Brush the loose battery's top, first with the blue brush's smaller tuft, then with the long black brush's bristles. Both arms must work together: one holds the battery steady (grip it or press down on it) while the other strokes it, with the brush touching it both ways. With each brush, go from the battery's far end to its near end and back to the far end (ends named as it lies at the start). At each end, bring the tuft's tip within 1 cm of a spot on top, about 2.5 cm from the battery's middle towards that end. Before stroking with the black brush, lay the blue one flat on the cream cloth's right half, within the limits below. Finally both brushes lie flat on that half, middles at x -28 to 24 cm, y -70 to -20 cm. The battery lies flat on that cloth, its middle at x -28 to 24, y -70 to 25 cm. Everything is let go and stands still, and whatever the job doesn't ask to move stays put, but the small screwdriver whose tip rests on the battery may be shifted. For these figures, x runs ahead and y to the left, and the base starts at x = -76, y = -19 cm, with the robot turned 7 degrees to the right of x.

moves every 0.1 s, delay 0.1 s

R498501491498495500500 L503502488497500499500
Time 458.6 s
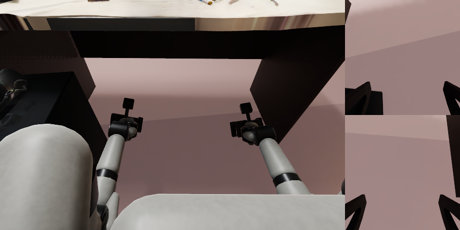C547 R580659380509568573598482504089e574603263 L445653385488565575598521498089e454603265

R497502482496491500500 L505503476494501499500
R496503474495488500495 L507506466492501498493
R495507469494487500495 L507510461491501498493
R494506472494488500500 L507509465492501498500
R495505473494488500500 L506508465492502498495
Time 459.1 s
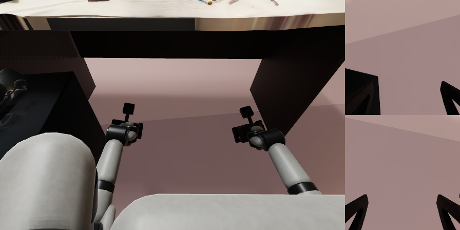C547 R578658371498572569596483521084e582603256 L448654372491572568598517495082e453605257

R494504472495487501500 L506507464492501498495e502506476
R495505472495488500500 L505507466492501498500e503506478
R495506471494488500492 L507508465492501498496
R493504471494487501492 L508506464492501498500
R494503473494488500500 L506506466492501498500
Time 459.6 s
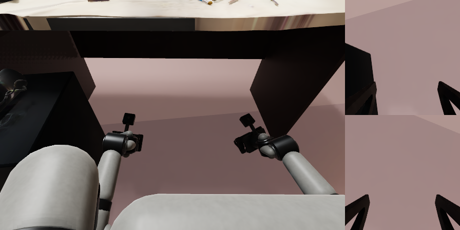C547 R575659359483577561590486542078e592599248 L451656356494581559599513492074e453607246

R495504472494487500500 L507508464491502498494
R494503471494486500500 L507507463491502497494
R495503473495488500500 L507506466492501497500
R495503473495488501493 L507507465492501498496
R494503471495487501493 L509506463492502497500
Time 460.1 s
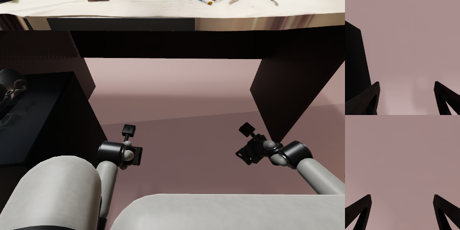C547 R572660346471583548578491562075e602592243 L454658339498588547599508489066e452608237

R497502474495488500500 L507506465492501497500
R495502474494487500500 L507506464491501498495
R494500473494486500500 L509505464491502497494
R495499476495488500500 L508505467492502497500
R495491474496486499491 L506495471493501498495
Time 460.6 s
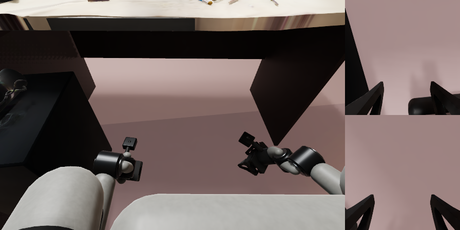C547 R569660333462586533562497578069e610583240 L458660322502594535599502487057e451607229

R493483471496483497491 L507484473494501498495
R493469475496481495489 L504468485497501499493
R494461479497482493494 L498463495499502499500
R498475487498489495500 L498472500500501501500
R497473485498490495494e509451512 L496468503500501501495
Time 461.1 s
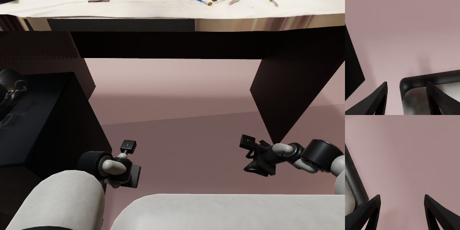C547 R566648324462590519539497592053e618568241 L460650314507596528599497486048e447604226

R499480490498493497494e504461508 L502475499500500501495
R498462495501489495500 L499468501500501500500
R500472499501493497500 L500473499500499502500
R495465490499489496495 L499467501500500499495
R498476493499493498495 L501473499500500501495
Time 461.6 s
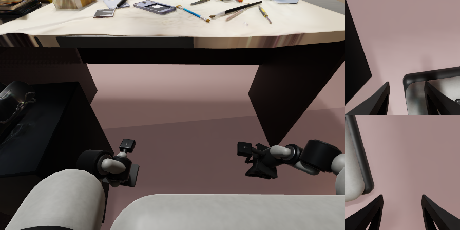C547 R566646321466593512524496597046e622560247 L460647316505596528599499486042e447601228

R496465490499489496500e504454510 L500468501500501499500
R499476493499493497500e501467505 L501474499500500501500
R497463493500489495494 L499468502500501499500
R499473497500493497493 L502474499500500501500
R495465490499489496500 L500468502500501499500
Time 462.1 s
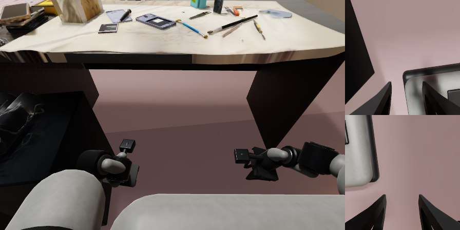C546 R565649319471595506509496600037e622561251 L460651318506596528599498486038e447605230

R499476493499493497500 L501474499500500501500
R496465490499489496494e502459507 L499467502500501499491
R499475494499493497494e499469505 L501474499500499501491
R498463495500489495500 L499467502500500500495
R500473499500493497500 L501474499500499501500
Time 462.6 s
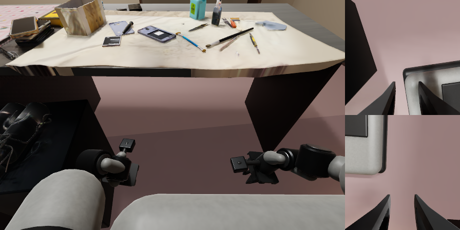C547 R565649313477597500494498600029e623558250 L461650317506596528599498485028e448604229

R496464494499489497494 L499467501500501499496
R500476495499493497494 L500473499500500502500
R497465493499489496500e500461507 L499467501500501500500
R498474495499493497500e498468506 L501473499500500501500
R500461500501491498500 L499467502500501499500
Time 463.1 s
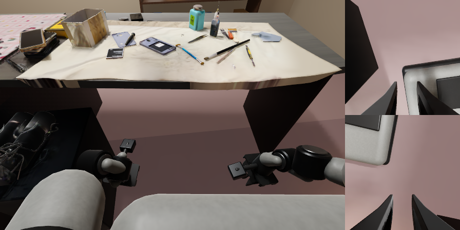C546 R564649309483598495479501598023e622557250 L462649317507596528599498484024e448603229

R502471504501494499500 L500473499500499502500
R500464496500491499500 L499467501500501499500
R500475496499494500500 L502473499500500501500
R499465495499491500500 L499466501500501499500
R501475498500494500500e499466506 L502472499500499501500
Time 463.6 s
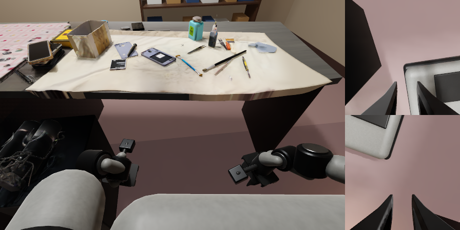C546 R563648308485599494466500594023e622555251 L461650315506596528599498485024e447603228

R500465497500491500500e500454508 L498466502500500500500
R503473503501495500500 L502472499500500501500
R501460508502492500500 L498466501500501499500
R502473502500494500500 L500472499500499502500
R501463500500491500500 L498466501500501500500
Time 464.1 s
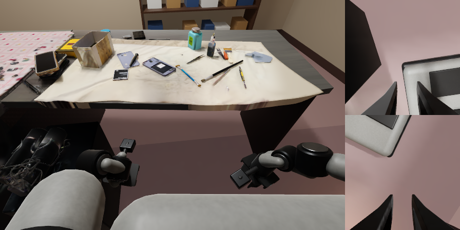C547 R563650304485599492456501590023e621555249 L460651315507596528599498484024e445605227

R503473500500494499500 L502472499500500501500
R502463500500491499500e500458506 L498466501500501500500
R502474501500494500500e498466506 L501473499500499501500
R502462505502492500500 L499466502500500499500
R503472506502495500500 L501472499500499501500
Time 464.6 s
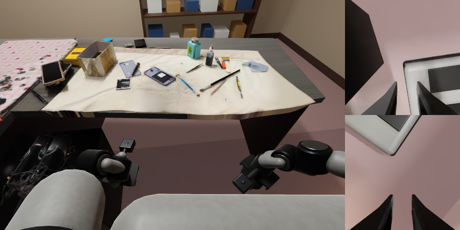C547 R564648306487599489445502583023e621551254 L461649317507596528599498484024e446602230

R499462502501491501500 L499466502500501499500
R501474500500494500500 L500473499500500502500
R502464501500491499500 L499466501500501499500
R503474501500494499500 L502473498500500501500
R502463502500492500500e499461506 L498466502500501500500
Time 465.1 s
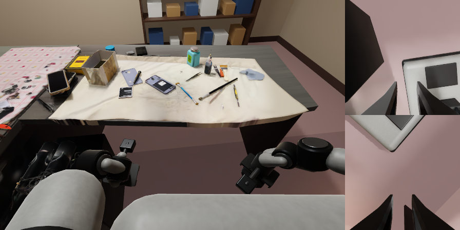C547 R562651305488599489433501574023e619554254 L458652314506596528599498486024e445606226

R502473501500494500500e498468506 L501473499500499501500
R501461505501491500500 L498466502500500499500
R502473505501495500500 L501473498500499501500
R500463503501492500500 L499466501500501500500
R501474500500494500500 L501472499500500502500
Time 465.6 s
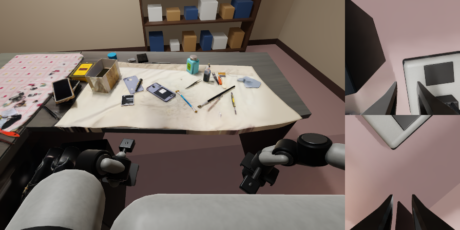C547 R562647308490599488425501567023e618550258 L458648317507596528599498485024e444603229

R501464500500491500500 L499466502500501499500
R503473502500494500500 L500472499500500501500
R501468502500491500500 L503468503500501500500
R502478502500494500500 L505477501500501501500
R502471503500492500500 L504471505501502500500
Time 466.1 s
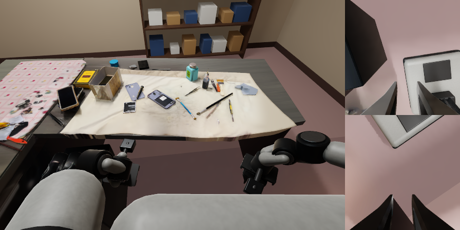C547 R565650308491599486417501555023e620554260 L460650316506596528599498485024e446604229

R502480503500494500500 L504478503
R502486504498495500500 L507483508503508498500
R501493502496494500500e496496508 L513489510505514495500
R500495502495493501500e496500509 L516493514507518494500
R499494503496493502500 L516496515507519494500
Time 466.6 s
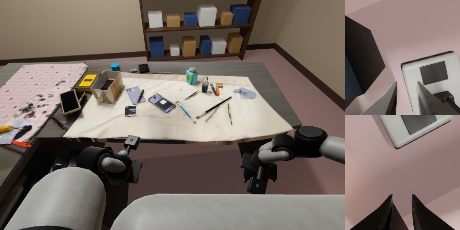C546 R568647306493598481411502545023e621553259 L467646317514593533596495473024e440597227

R499495503495494502500 L516498516506519495500
R500496503495494502500 L512499517506518496500
R500496505496494502500 L514498517507518495500
R499496504496494502500 L513498517507518496500
R499496504495493501500 L514498517507518496500
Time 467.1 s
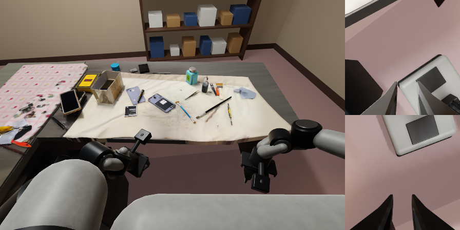C546 R568646306493596472406503534023e619556263 L477645325537586536582488444024e424584236

R499497504495493502500 L514496518507518495500e486477524
R499497504496493502500 L514496519507518495500e490480523
R500497504496494502500 L513497519507518495500
R499497504495494502500 L513496519508517495500
R499498504495493502500 L515496518508517495500
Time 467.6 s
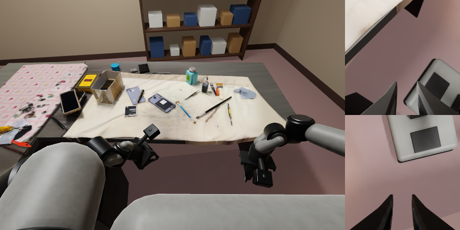C546 R568646308494593463403503523023e615560268 L485644333556577531559489420024e419576246

R498497504496493502500e490496518 L518496517507518494500
R497497502496494502500e490492518 L517496517507517494500
R497496505498497502500 L511496512505510496500
R497495507499497502500 L510497509503509497500
R498497502498496502500 L510498507503510497500
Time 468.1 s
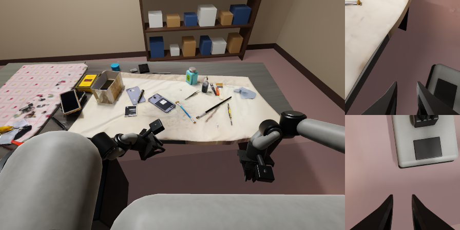C546 R568646309496590456401503514023e611559274 L492643340569568523537494407024e422579252

R500498502497497501500e493491513 L508498509504509498500
R499497502498498501500e493488513 L508497507503507498500
R498495505 L507499503502505498500
R498495506500498501500 L506499503502505499500
R498498502499497501500 L506500503502506499500
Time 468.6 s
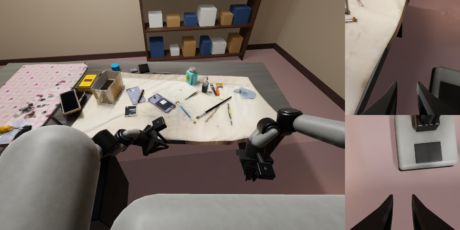C546 R568646309498588453400502509023e608557279 L496643343575564519526497404024e425581255

R499498502499498501500 L506499504502507498500
R499498501498498501500e494491510 L506499504502506499500
R501498500e495490509 L504500502501504500500
R498496503 L503499500
R498497503
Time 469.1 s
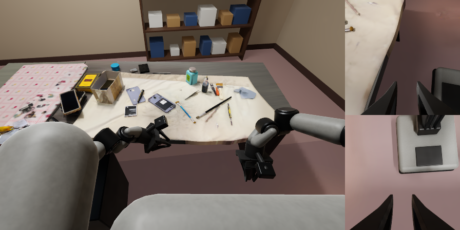C546 R568646309498587451400502507023e606556281 L498642345577562515520499402024e427582257

hold
R502499498 L500500498
hold
hold
hold
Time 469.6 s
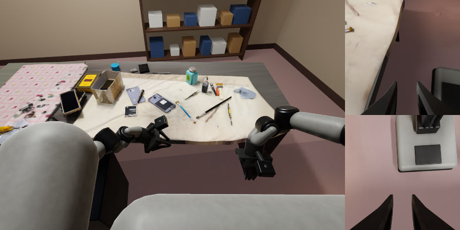C546 R568645310498587451400502506023e606556282 L498642345577562514519499402024e427582258

hold
hold
B505499506
B510497510
B514496514
B518495515
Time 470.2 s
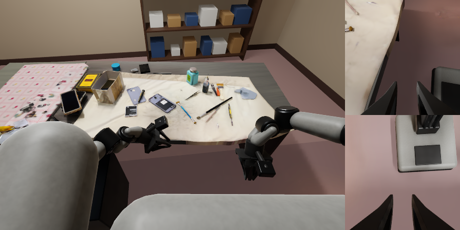C546 R568645310498587451400501506023e606556283 L498643345577562514519499402024e427582258

B519495516
B519495515
B519495516
B518495515
B518495516
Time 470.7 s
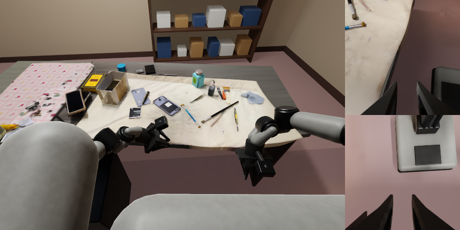C547 R567648310498587451400501507023e604559282 L497645346577562513517499402024e425585259

B518494516
B519494516
B519494515
B519495515
B519495515
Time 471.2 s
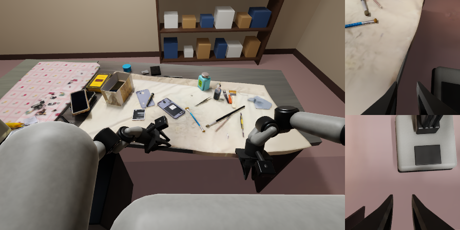C546 R567647315497587451400501508023e604558286 L497644352577562512516499401024e425584266

B519495515
B518494515
B518494515
B518494516
B519495516
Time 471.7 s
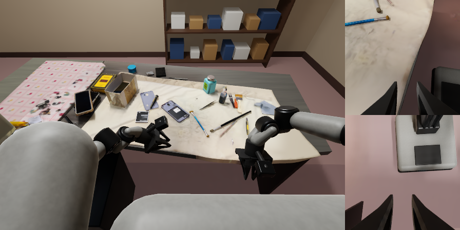C546 R567648312497587451400501508023e604558284 L497645349577562513517499401024e425585263

B519495516
B519495515
B519494515
B518494515
B518494515
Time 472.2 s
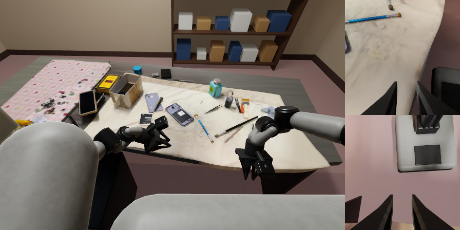C547 R564650312497587451400501508023e602560283 L494647348577562513517499401024e423587262

B518494515
B518495516
B519495516
B519495516
B519495515
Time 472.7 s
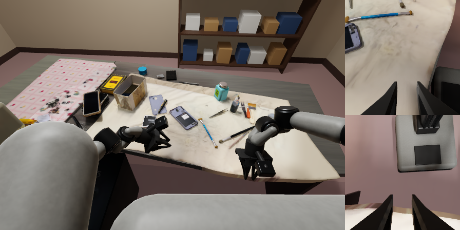C546 R559646313498587451400501507023e597557285 L489643349577562513518499402024e418583262

B518494515
B518494515
B518494515
B518494515
B519495516
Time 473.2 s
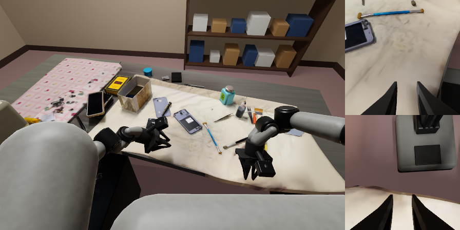C547 R566649312497587451400501508023e603560283 L496646348577562513517499401024e424586261

B519495516
B519495515
B518495515
B518495515
B518495516
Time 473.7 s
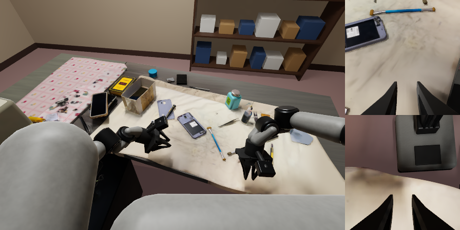C546 R568650311497587451400501508023e606560282 L498647347577562513517499401024e427586261

B519495516
B519495516
B519496515
B519496515
B519496515
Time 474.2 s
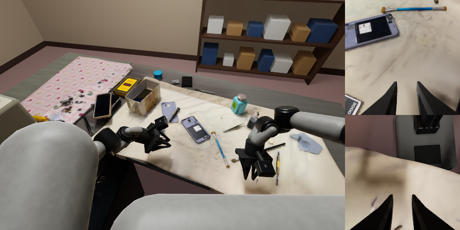C547 R567654312498587451400501507023e605564283 L497651348577562513517499402024e425591261

B519496515
B519496515
B519496515
B519496516
B519497516
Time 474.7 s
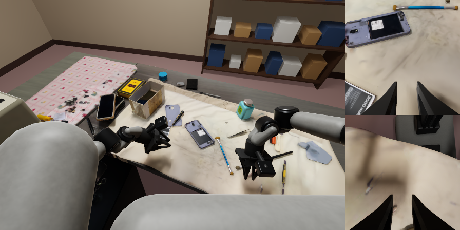C547 R566647310497587451400501509023e604558281 L497644346577562512516499401024e425584261

B519497516
B519497515
B519496515
B519496515
B519496515
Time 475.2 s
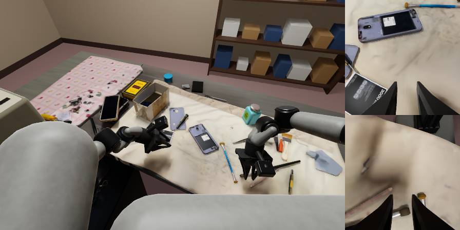C547 R566646311498587451400501508023e604557283 L496643347577562513517499401024e425583261

B519496516
B519496516
B519496516
B519496515
B519496515
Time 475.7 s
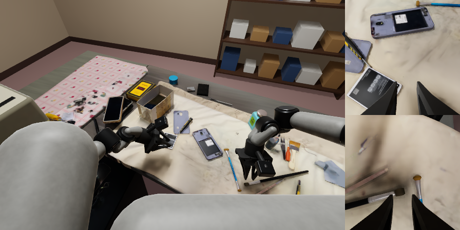C547 R567648312497587451400501508023e605558283 L498645348577562513516499401024e426584262

B519496515
B519496515
B519496515
B519496516
B519496516
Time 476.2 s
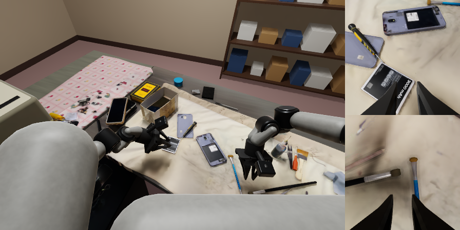C546 R566648314498587451400501507023e603558286 L496645350577562513517499402024e424585264

B519497515
B519497515
B519496515
B519496515
B519496516
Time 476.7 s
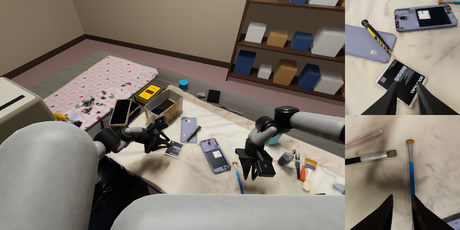C547 R567646310498587451400501507023e605556282 L497643345577562514518499402024e426583259

B519496516
B519496516
B514497511
B509498506
B505499502
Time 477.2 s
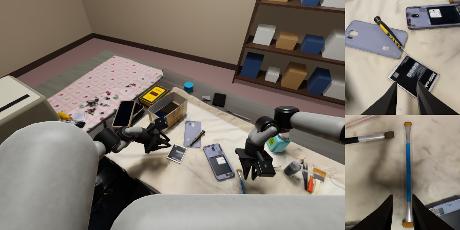C547 R565647313498587451400501508023e602558284 L495644349577562513517499401024e423584262

hold
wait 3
R498502499 L501501500
R497505498 L501503500
R496505498 L501503500500500499500
R496506497 L503503499500500498494
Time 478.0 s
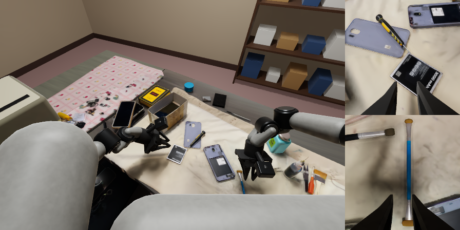C547 R564648312498587451400502507023e602558284 L494645349577562513517499402024e423584262

R496506498 L503504498500500498494
R497505498 L503504498
R496505498e497499503 L503504498
R496506499e497499503 L503504499
R498505499 L503504498
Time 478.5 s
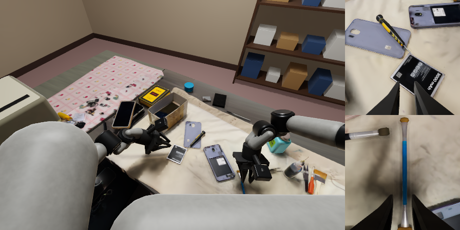C547 R563651311497587451400501508023e601560284 L495646349578561514518500402018e425585262

R498505499 L503504497500500499495
R498506499 L503504497500500498495
R498507498500500500500 L502505497
R498507499 L502505498
R499507500 L503504499
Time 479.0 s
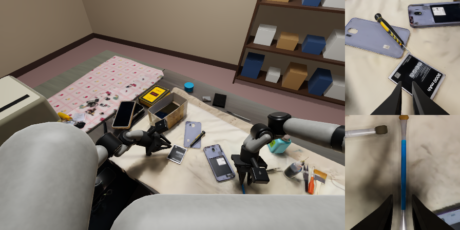C547 R562654311498587451400502507023e600561285 L496648349579560514518500402013e426587262

R499506499 L503504499500500499500
R499505499 L503505498
R498505499 L503506498500500498500
R499504499 L504506497500500498496
R499503499 L504507497
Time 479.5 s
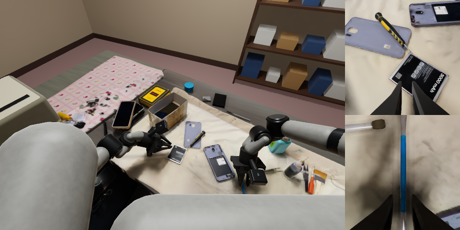C547 R562657311498587451400502507023e599564285 L496650349580559515518500402011e427588262

R499503500 L503506498500500498500
R499503500 L504506498
R499503499 L504506497500500498494
R499503499 L503506498500500499494
R500503500 L502504497
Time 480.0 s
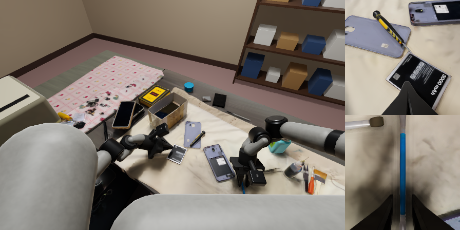C547 R562658311498587451400502507023e599565285 L497653349581557515518500402000e429590262

R499504500 L502501498
R500500500 L500500500
L500500500
R500499500
R500498500
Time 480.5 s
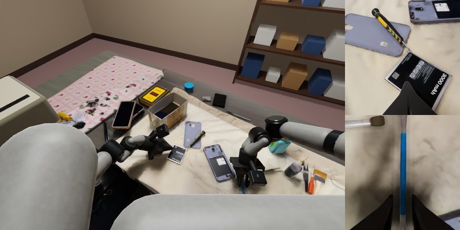C547 R564658310497587451400501507023e600565284 L499654348581557515518500402000e431590261

R501498499
hold
hold
hold
hold
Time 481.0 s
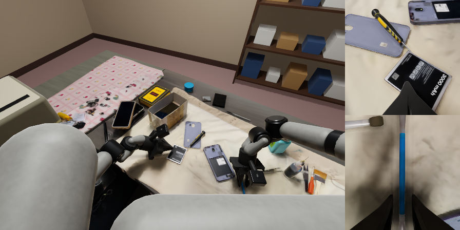C547 R563658310497587452400501507023e600565283 L499654348581557515518500402000e431590261

hold
R500500500500499501491
R500500500500499501491
R500500500500500500481
R502500500500500499487
R501500501500500500495
R500500501500500500495
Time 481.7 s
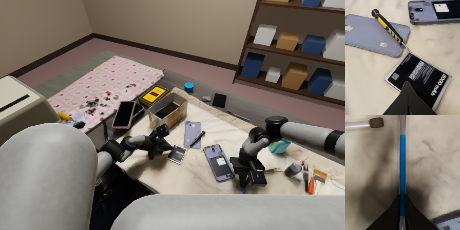C547 R563658309497587451400500507005e600565283 L499654348581557515518500402000e431590261

R502500500500500500495
R500485500 L500500499
R498470501 L501502499
R499474504
R499482511503506497495 L501501499
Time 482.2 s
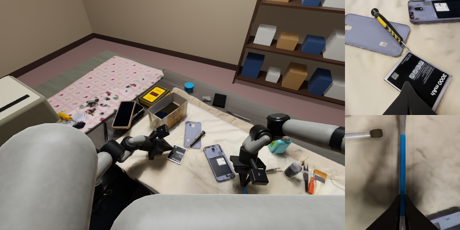C547 R562652309496587451400499507005e602561283 L499654348581557515518500402000e431590261

R495485509503512495495 L501501499
R491483509503515495495 L501502499
R491484514504517495495 L501502499
R491486514504518495495 L501501498
R488486512504518496495 L501501498
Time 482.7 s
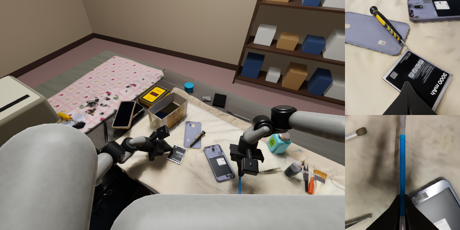C547 R559646315493590458405507531005e606554281 L499656347581557515518500402000e432591261

R486486513504518496495 L501501499
R487486514504518496495 L501501499
R486487514504518496495
R486488513504517496495 L501500499
R486489513504517496495 L501501499
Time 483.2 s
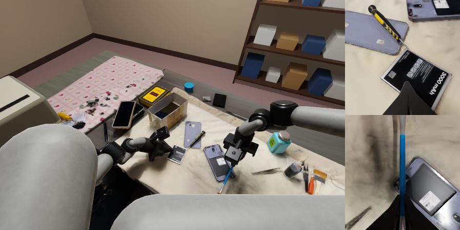C547 R553641322489594468421511561005e608549280 L499656347581557514518500402000e432591261

R486490513504518496495
R486491513504518496495 L501501499
R485493513504517496495
R484494513504517496495
R480494513504517497495 L500501500
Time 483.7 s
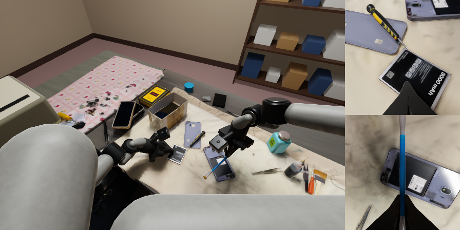C547 R548638329489597479447513584005e607548281 L500657346581557514517499402000e432591261

R480495513504517497495
R482497513504517497495
R481499512504517497495 L500500500
R481500511504517496495 L500501499
R480500510504516496495
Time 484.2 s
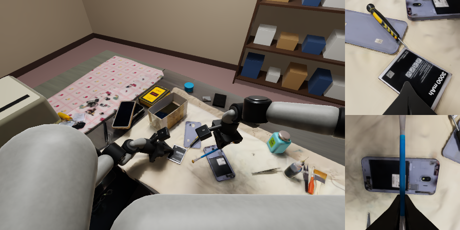C547 R542637337493599490479508597005e603551285 L500657346581557514518500402000e432591261

R481501510504515497495 L499502499
R488501507503510499495 L499502499
R490501505502508499495 L499502499
R492500507502509498495 L499502498
R491499508502508498495 L499502498
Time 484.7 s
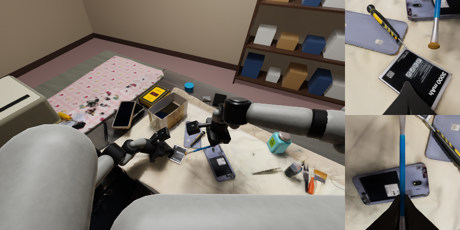C547 R536639341497600496501504600005e596557290 L500657347582556515518500402000e432592261

R489499507502507499495 L499502498
R493499504501504500495 L499502498
R494499504501504500495 L499501499
R494499505502506499495 L499501499
R492500506502507498495 L499501499
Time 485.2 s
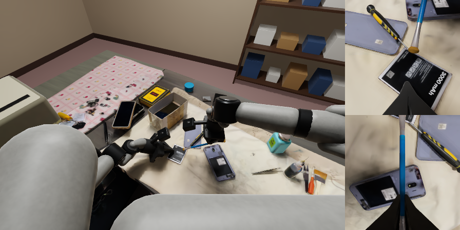C547 R534639343500600498512502599005e592560292 L500657346582556515517500402000e432592261

R493499503501504499495 L499501499
R496498502 L499501499
R498498501 L499501499
R498499501 L499501499
R498499501 L499501499
R498498501 L499501499
L499501498
L499501499
hold
R498503500 L499501499
R496506501 L499501499
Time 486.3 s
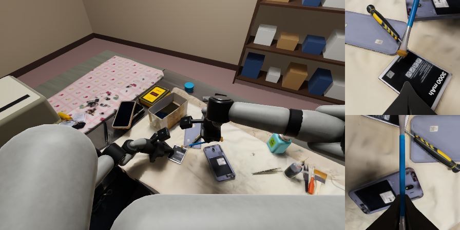C547 R532639345501600500517500599005e589562294 L500657346582556515517500402000e432592261

R496508501 L499501499
R497507501 L499501499
R499507500 L499501499
R502508500
R502507498
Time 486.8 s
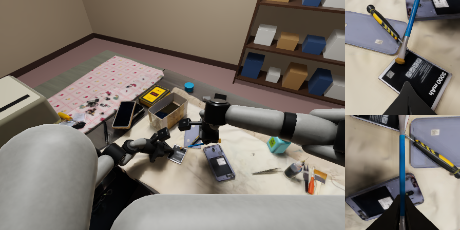C547 R531643345501600500517500598005e587564294 L500657346582556515517500402000e432592261

R501505496 L499501499
R499504491 L499501499
R497504486
R495504482 L499501499
R495504481 L499501499
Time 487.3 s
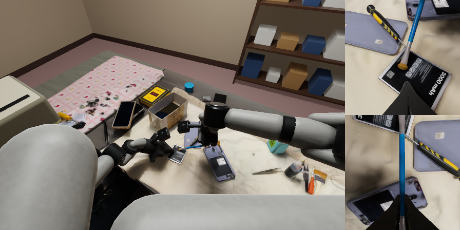C547 R529644343500600501517499598005e587566293 L500657346582556515517500402000e432592261

R496504481 L499501499
R496504481
R497504482 L499501499
R498504484 L499501499
R499504488 L499501499
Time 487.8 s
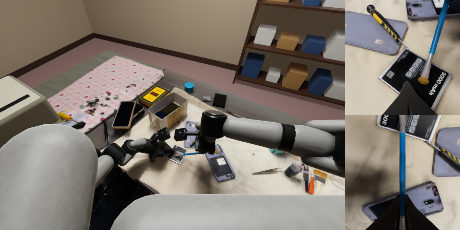C547 R526645336500600501517499598005e588568291 L500657346582556515517500402000e432592261

R500504490 L499501499
R503504495 L499501499
R504505497
R506505503 L499501499
R508506507 L499501499
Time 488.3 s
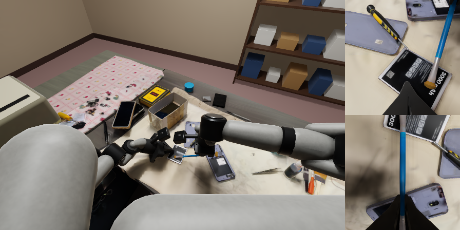C547 R526646334500600501517499599005e588569290 L500657346582556515517500402000e432592261

R510505510 L499501499
R510503512e501491504 L499501499
R510503512e501490505 L499501499
R509501514 L499501499
R507500511 L499501499
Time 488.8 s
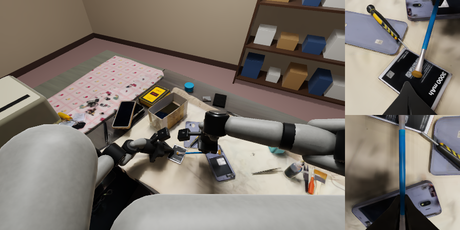C547 R530649339501600500517500599005e588567291 L500657346582556515517500402000e432592261

R505500507 L499501499
R503500506 L499501498
R503501505 L499501499
R502500504
R502501503
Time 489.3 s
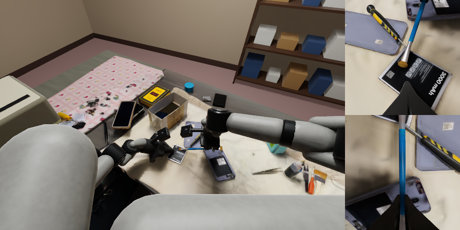C547 R533650344501600501517499598005e588567292 L500657347582556515517500402000e432592261

R503501503 L499501499
R502501501 L499501499
L499501499
L499501499
L499501499
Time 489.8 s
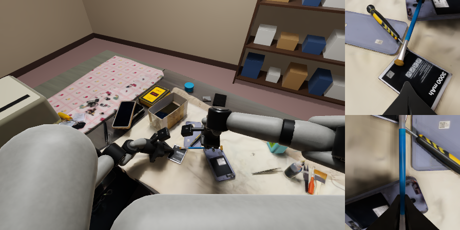C547 R533650345501600501517499598005e587567292 L500657346582556515517500402000e432592261

L499501499
L499501499
L499501499
L499501499
R503487497 L499501499
R505474495 L499501499
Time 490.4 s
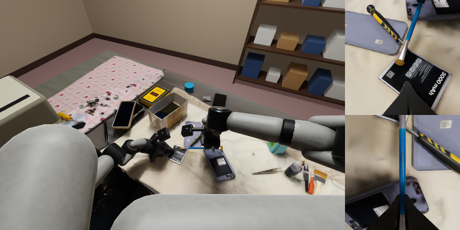C547 R533650345501600500517500599005e588566292 L500657347582556515517500402000e432592261

R514478487500497503495 L499501499
R525491478500494504495 L499501499
R532502471499494504495 L499501499
R532504471500495504495
R528503471500495505495
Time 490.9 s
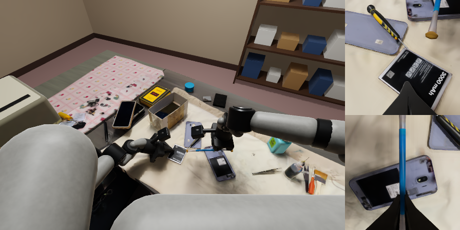C547 R541643337495600500508500600005e600559285 L500657347582556515518500402000e432592261

R529503471500495504495
R520501483
R518500483500498502495
R518500478500496505495
R527502471500495505495
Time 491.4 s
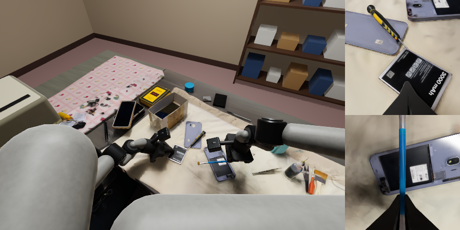C547 R551644325488599499499501600005e611552274 L500657347582556515518500402000e432592261

R523503483
R519501483500498502495
R516500478500495505495
R527501472500495505495
R521502481
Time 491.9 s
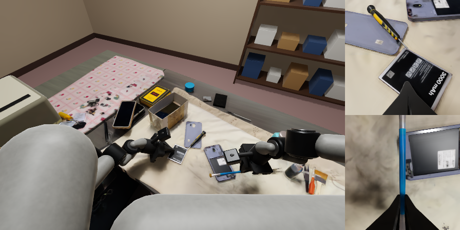C547 R561645315481598498490500600005e617544264 L501657347582556515518500402000e433592261

R515508484500499502495
R510512486500498503495
R513515484500498502495
R514512488
R504510494
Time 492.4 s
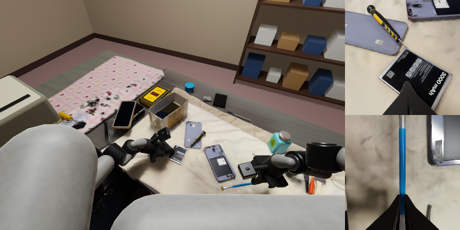C547 R569650307478597496486501599005e619540260 L501657347582556515518500402000e433592261

R500510498
R499511500
R496508501
R496506501
R497506502
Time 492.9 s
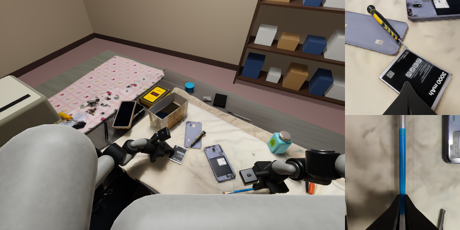C547 R571655305479598495486502599005e619542260 L501657347582556515518500402000e433592261

R497506502
R498507502
R498504502
R498501502
R497499503
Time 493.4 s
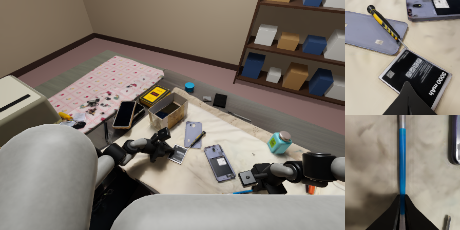C547 R571658305479598495486502599005e618545260 L501657347582556515518500402000e433592261

R497498503
R498499502
hold
R499499500500499501518
R499498500500499501518
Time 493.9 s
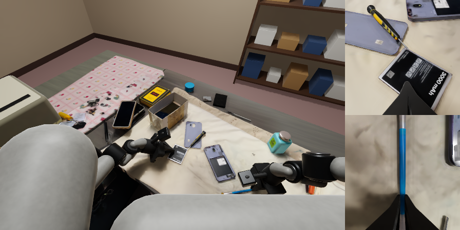C547 R570658306478597496486501599007e618545260 L501657347582556515518500402000e433592261

R501499500500500500514
R502499500
hold
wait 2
R497486494
R494473487
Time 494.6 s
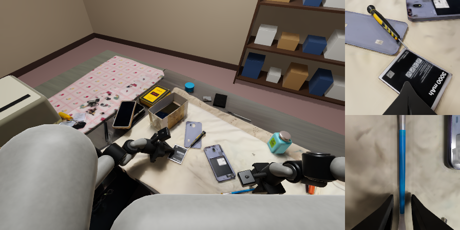C547 R570657306477597496486500599022e618544260 L501657347582556515518500402000e433592261

R506471483
R524479484500502500500
R532485484499503498500
R532491486
R531496489500502501500
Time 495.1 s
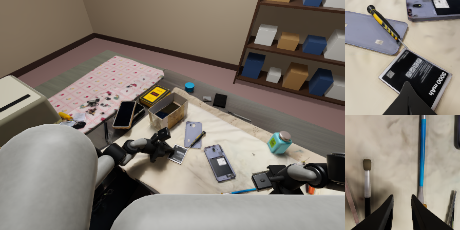C547 R577648298478597497487500599022e620531254 L501657347582556515518500402000e433592261

R538500490
R529500491
R525500492
R527499492500502501500
R536501490500503500500
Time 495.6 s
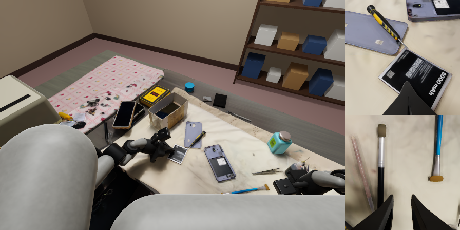C547 R591648294476597497488500599022e619526252 L501657347582556515518500402000e433592261

R528500491
R524500492499502500500
R524499492
R529500492
R524500493500502500500
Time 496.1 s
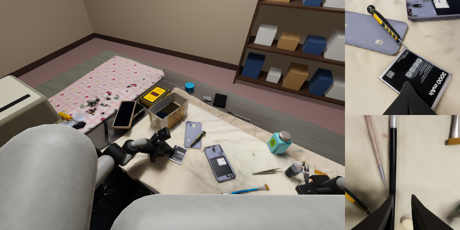C547 R605649290477597497491501600022e619524251 L501657347582556515518500402000e433592261

R513500496
R510499496
R510499497
R511499497
R509499496
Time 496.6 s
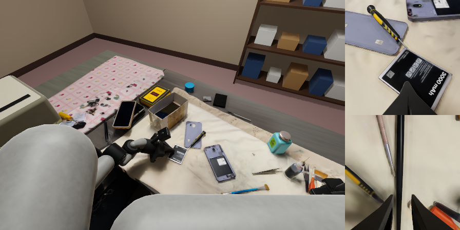C547 R613649288477597498492500600022e619524251 L501657347582556515518500402000e433592261

R507499497500501500500
R508499498
R507499498
R507499498
R504498498
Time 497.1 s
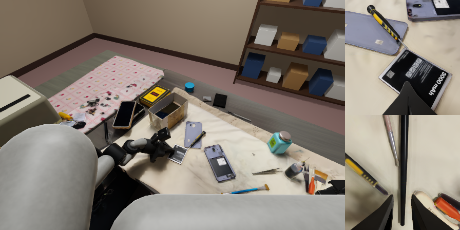C547 R617649287477597498493501600022e620524251 L501657347582556515518500402000e433592261

R501498499
hold
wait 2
R497501500500501501500
R495503500
R493503500
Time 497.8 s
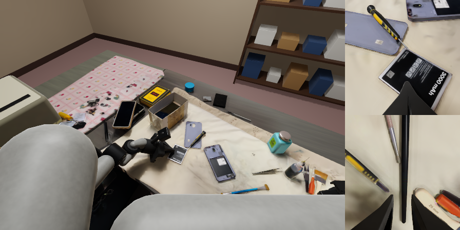C547 R618649287477597498493501600022e620524251 L501657347582556515518500402000e433592261

R493504500
R491505500500501501500
R491505500
R491504499
R491505499
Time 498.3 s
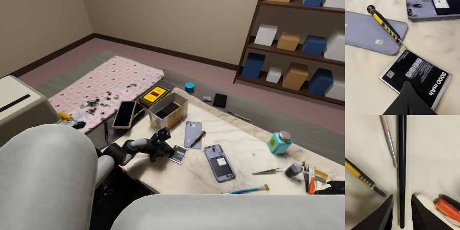C547 R616651287477597499495500600022e620526251 L501657347582556515518500402000e433592261

R491505499
R492506498
R492506498500501500500
R493506498
R494506498
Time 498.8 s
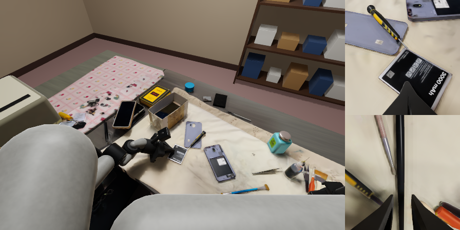C547 R614653288477597499496500600022e620527251 L501657347582556515518500402000e433592261

R496508499
R497508499
R499507498
R499507499
R500506499
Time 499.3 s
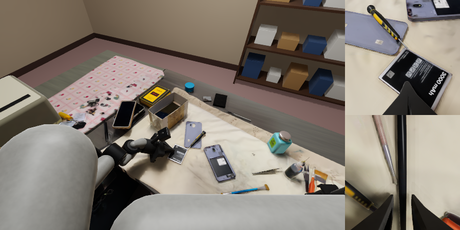C547 R612656287476597499496500600022e620530252 L501657347582556515518500402000e433592261

R499505500
R500504500
R500504500
R500504501
R500503501
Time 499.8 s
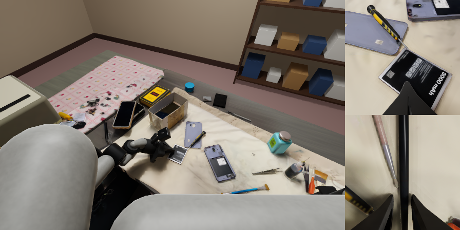C547 R612658287476597499496500600022e620532253 L501657347582556515518500402000e433592261

R500503501
R500504500
R500500500
hold
R500499500
R500498499
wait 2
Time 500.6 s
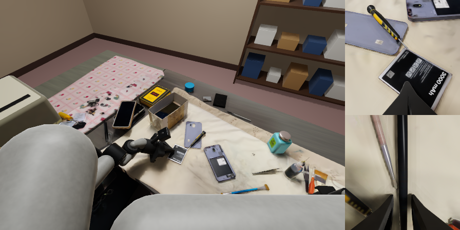C547 R611659287476597499496500600022e620532253 L501657347582556515518500402000e433592261

hold
hold
R499500501500500500492
R499501501500500501492
R500500501500500501482
R501500499500500500487
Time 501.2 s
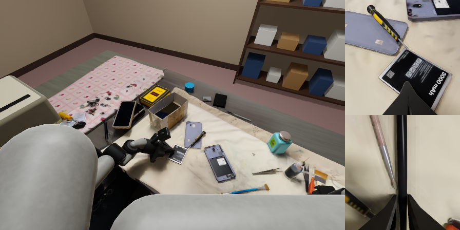C547 R611659287476597499496500600011e620532253 L501657347582556515518500402000e433592261

R500500499500500500492
R499500500500500500492
R500500500500500500492
R499486500
R499472499
R491462509500501498492
R485460517499503495492
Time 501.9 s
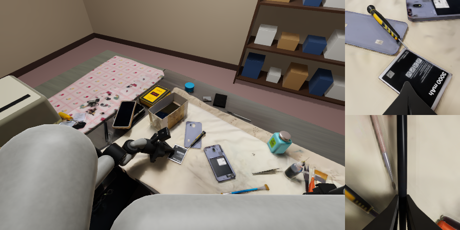C547 R610653288476597500496499600009e620528251 L501657347582556515518500402000e433592261

R474469522499503495492
R473479522499502495492
R475485519499502495492
R473486519499502495492
R470486521499502495492
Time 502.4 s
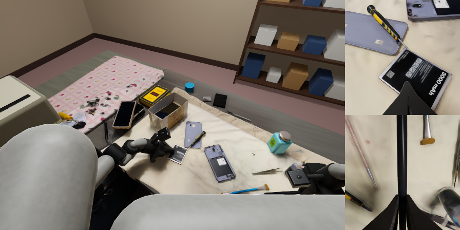C547 R599641298487599500500500600009e618520249 L501657347582556515518500402000e433592261

R471486520499502496492
R470487520499502496492
R470488521499503496492
R469489523499502496492
R469490524499501496492
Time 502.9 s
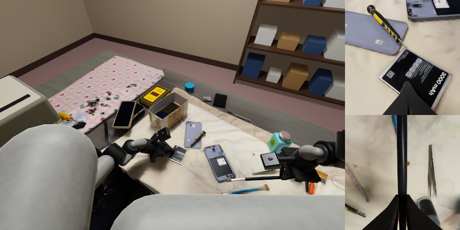C547 R586636308496600499506501600009e619525254 L501657347582556515518500402000e433592261

R468491523499501495492
R467491523500501495492
R466493524500501496492
R467495524500502496492
R469497523499502495492
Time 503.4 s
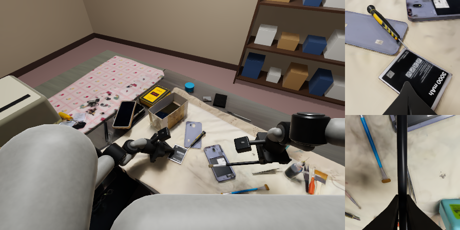C547 R572632320506600499510500600009e616537266 L501657347582556515518500402000e433592261

R469498522499502495492e477516537
R467500522499502495492e473513538
R467498523499502495492
R467498523500501496492
R471500519499501496492
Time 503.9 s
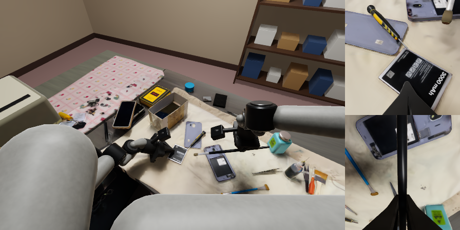C547 R558632332516599498515500599009e605545283 L501657347582556515518500402000e433592261

R477500515499501496492
R481499512499501497492
R487499508
R491500505499501499492
R492500504499501498492
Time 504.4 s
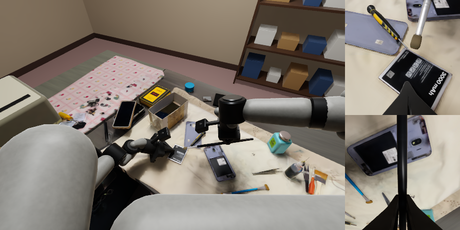C547 R549633339520598497516499599009e594548293 L501657347582556515518500402000e433592261

R492499505
R491498504
R494499503499501498492
R495500503
R493499504
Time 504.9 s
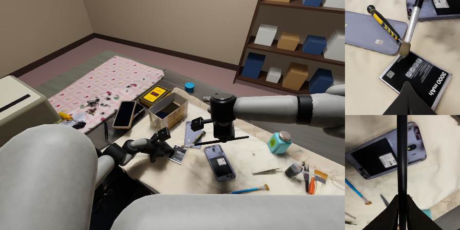C547 R546633342523597497517499598009e589549296 L501657347582556515518500402000e433592261

R495499503
R498499501
Re497495503
Re497495502
hold
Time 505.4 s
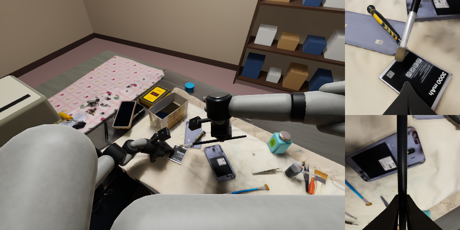C547 R544633343523597496518500598009e587549298 L501657347582556515518500402000e433592261

hold
hold
hold
hold
hold
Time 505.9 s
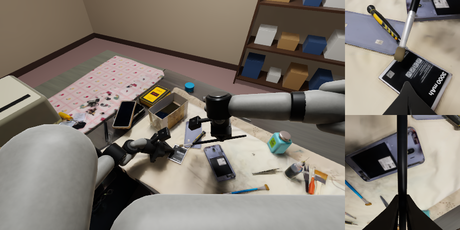C547 R544633343523597496518500598009e587548298 L501657347582556515518500402000e433592261

hold
hold
R501503500
R501507500
R501509499
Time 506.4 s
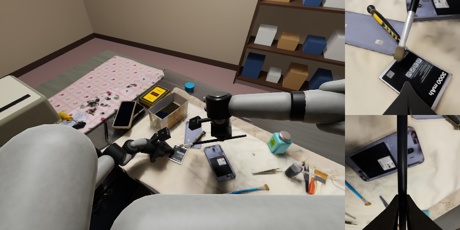C547 R545634343524597496518499598009e587548298 L501657347582556515518500402000e433592261

R501510498
R502509499
R504510500
R503508498
R502505496
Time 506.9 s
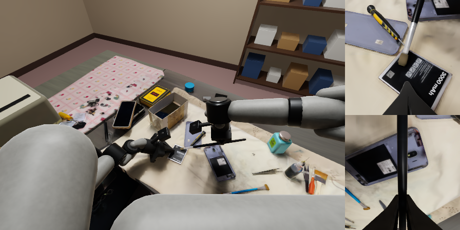C547 R545638342524597496517500599009e587551297 L501657347582556515518500402000e433592261

R499504492
R497504488
R496504485
R497504483e500502499
R496504482e499502499
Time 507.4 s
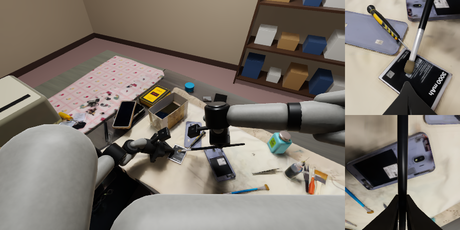C547 R543640338523597497517499599009e587553297 L501657347582556515518500402000e433592261

R496504481
R495503484
R496504484
R498504488
R500504491
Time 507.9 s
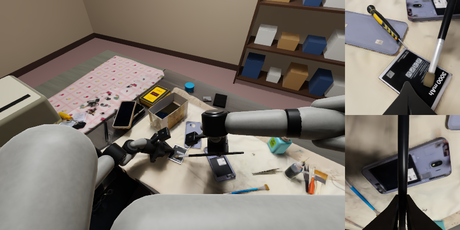C547 R541642332523597497517499599009e587555296 L501657347582556515518500402000e433592261

R503505496
R504505498
R506505503
R509506508
R511505512e498493503
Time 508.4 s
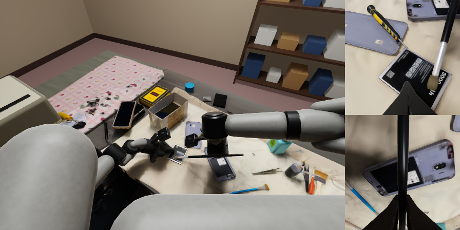C547 R541643331523597497516499599009e587556296 L501657347582556515518500402000e433592261

R512503514e497492504
R511500518
R507500514
R506501510
R504500509
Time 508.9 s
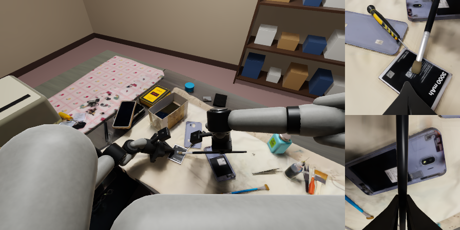C547 R546646337524597496517500599009e587554296 L501657347582556515518500402000e433592261

R504500508
R504500507
R503499506
R503500505
R503501505
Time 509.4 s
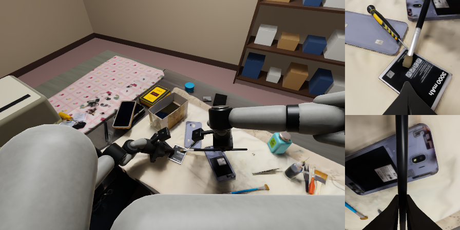C547 R548647340524597496517500599009e586553297 L501657347582556515518500402000e433592261

R502501503
hold
hold
hold
hold
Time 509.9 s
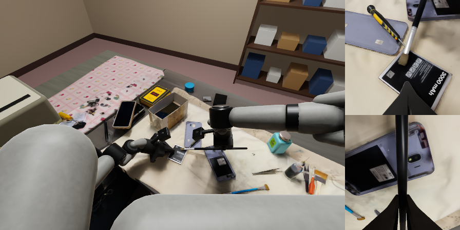C547 R549647342524597497517499599009e587553297 L501657347582556515518500402000e433592261

R501487497 L500498501
R502475494 L501496502
R507479482500497502492 L502494503
R516493472500495503492 L502493503
R520504464499494503492 L502491503
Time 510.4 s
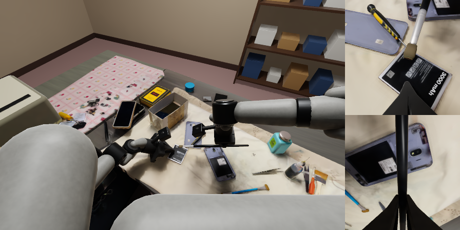C547 R548640338521598498514499599009e591549295 L501657347581556515518499402000e432592261

R519506464499495504492 L501486502
R516503466500495505492 L500482502
R517505464499495504492 L500479503
R518506462499495504492 L496476503502499498517
R517504464500494504492 L491475502502499498517
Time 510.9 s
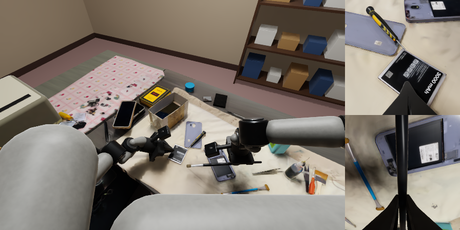C547 R556642321513599499503501600009e604545283 L500654345581558513517499401002e430590260

R517503465500494504492 L487475502501500498515
R517503466500495504492 L485475502501500499525
R516503466501495504492 L484474500502500499524
R516504466501495504492 L484475499502500498514
R513510471500496504492 L486478499501500498516
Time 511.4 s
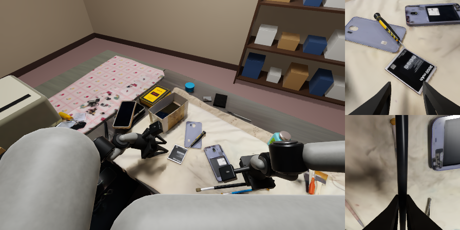C547 R563645304506600500492501600009e612539271 L492646344581557515518499402039e423584258

R511514479500497503492 L491480500501501498515
R508515484500497502492 L495480501502501498509
R505512487 L497483502
R504511493 L501486502
R502510498 L503488503
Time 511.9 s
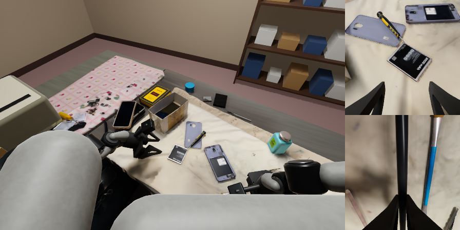C547 R566651295502600499487501599009e614538266 L487642343580558514519498402054e419580256

R501510499 L504487504
R497508501 L504488505
R497505502 L504488505
R498505502 L503491504
R499506501 L502493503
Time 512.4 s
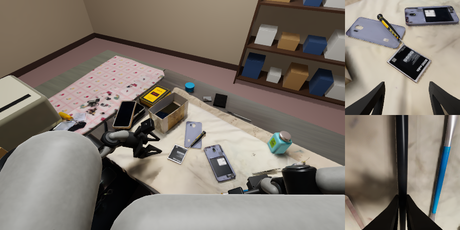C547 R567655293502600498487502599009e614541267 L487641343581557515518499402054e419580256

R499507502 L501495502
R499504502 L501497501
R498501502 L500498501
R498499502
R499499502
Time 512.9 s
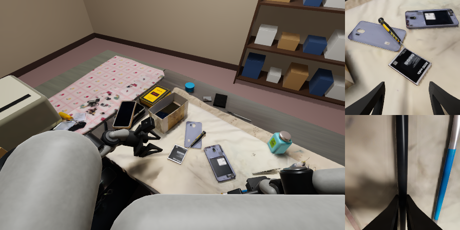C547 R567658293502600498487502599009e614543267 L488640344582556515518500402054e419579256

R499499502
R499499502
hold
R500499501501500500514
R500499501501500500514
R500499500500500500512
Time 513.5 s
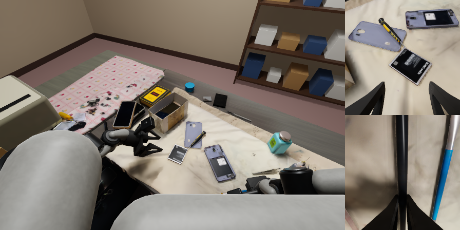C547 R567658294502600499487501599015e614543267 L488639344582556515518500402054e419579256

hold
hold
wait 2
R500489499
R500478500
R501465497500500500507
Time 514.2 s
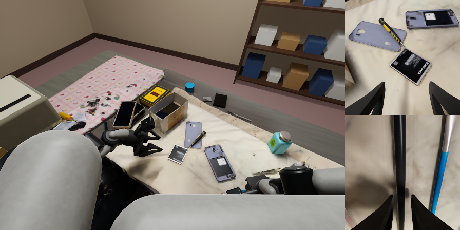C547 R566656294501600500487500599021e614541266 L488639344582556515518500402054e419579256

R506461492500501499507
R506460485499501499526
R507461482500500499523
R507468481500500499526
R506474485500501499514
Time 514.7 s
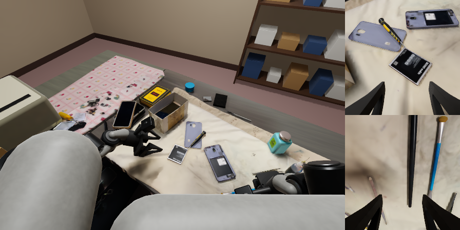C547 R566638288501600500486500599052e616527258 L488639344582556515518500402054e419579256

R504486492500501499508
R501494497
R501499498
R501499498
R501499498
R501499498
hold
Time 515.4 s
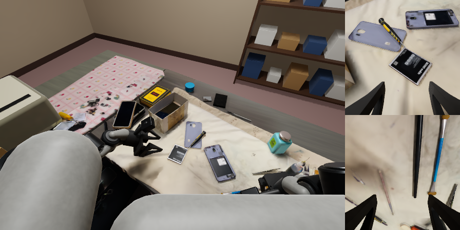C547 R567633286502600501487499599062e616521252 L488639344582556515518500402054e419579256

hold
hold
hold
hold
hold
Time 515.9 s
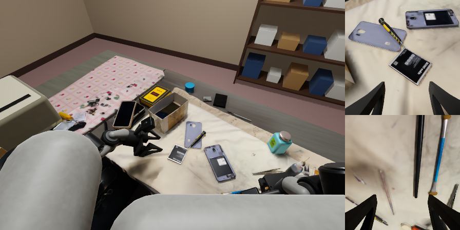C547 R568633285502600500487500599062e616521252 L488639344582556515518500402054e419579256

hold
hold
hold
hold
hold
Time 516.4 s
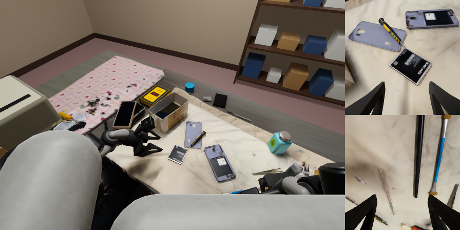C547 R568633285502600500487500599062e616521252 L488639344582556515518500402054e419579256

hold
hold
hold
hold
hold
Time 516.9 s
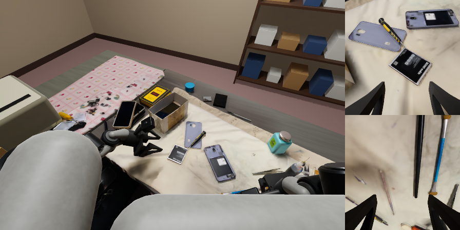C547 R568633285502600500487500599062e616521252 L488639344582556515518500402054e419579256

done
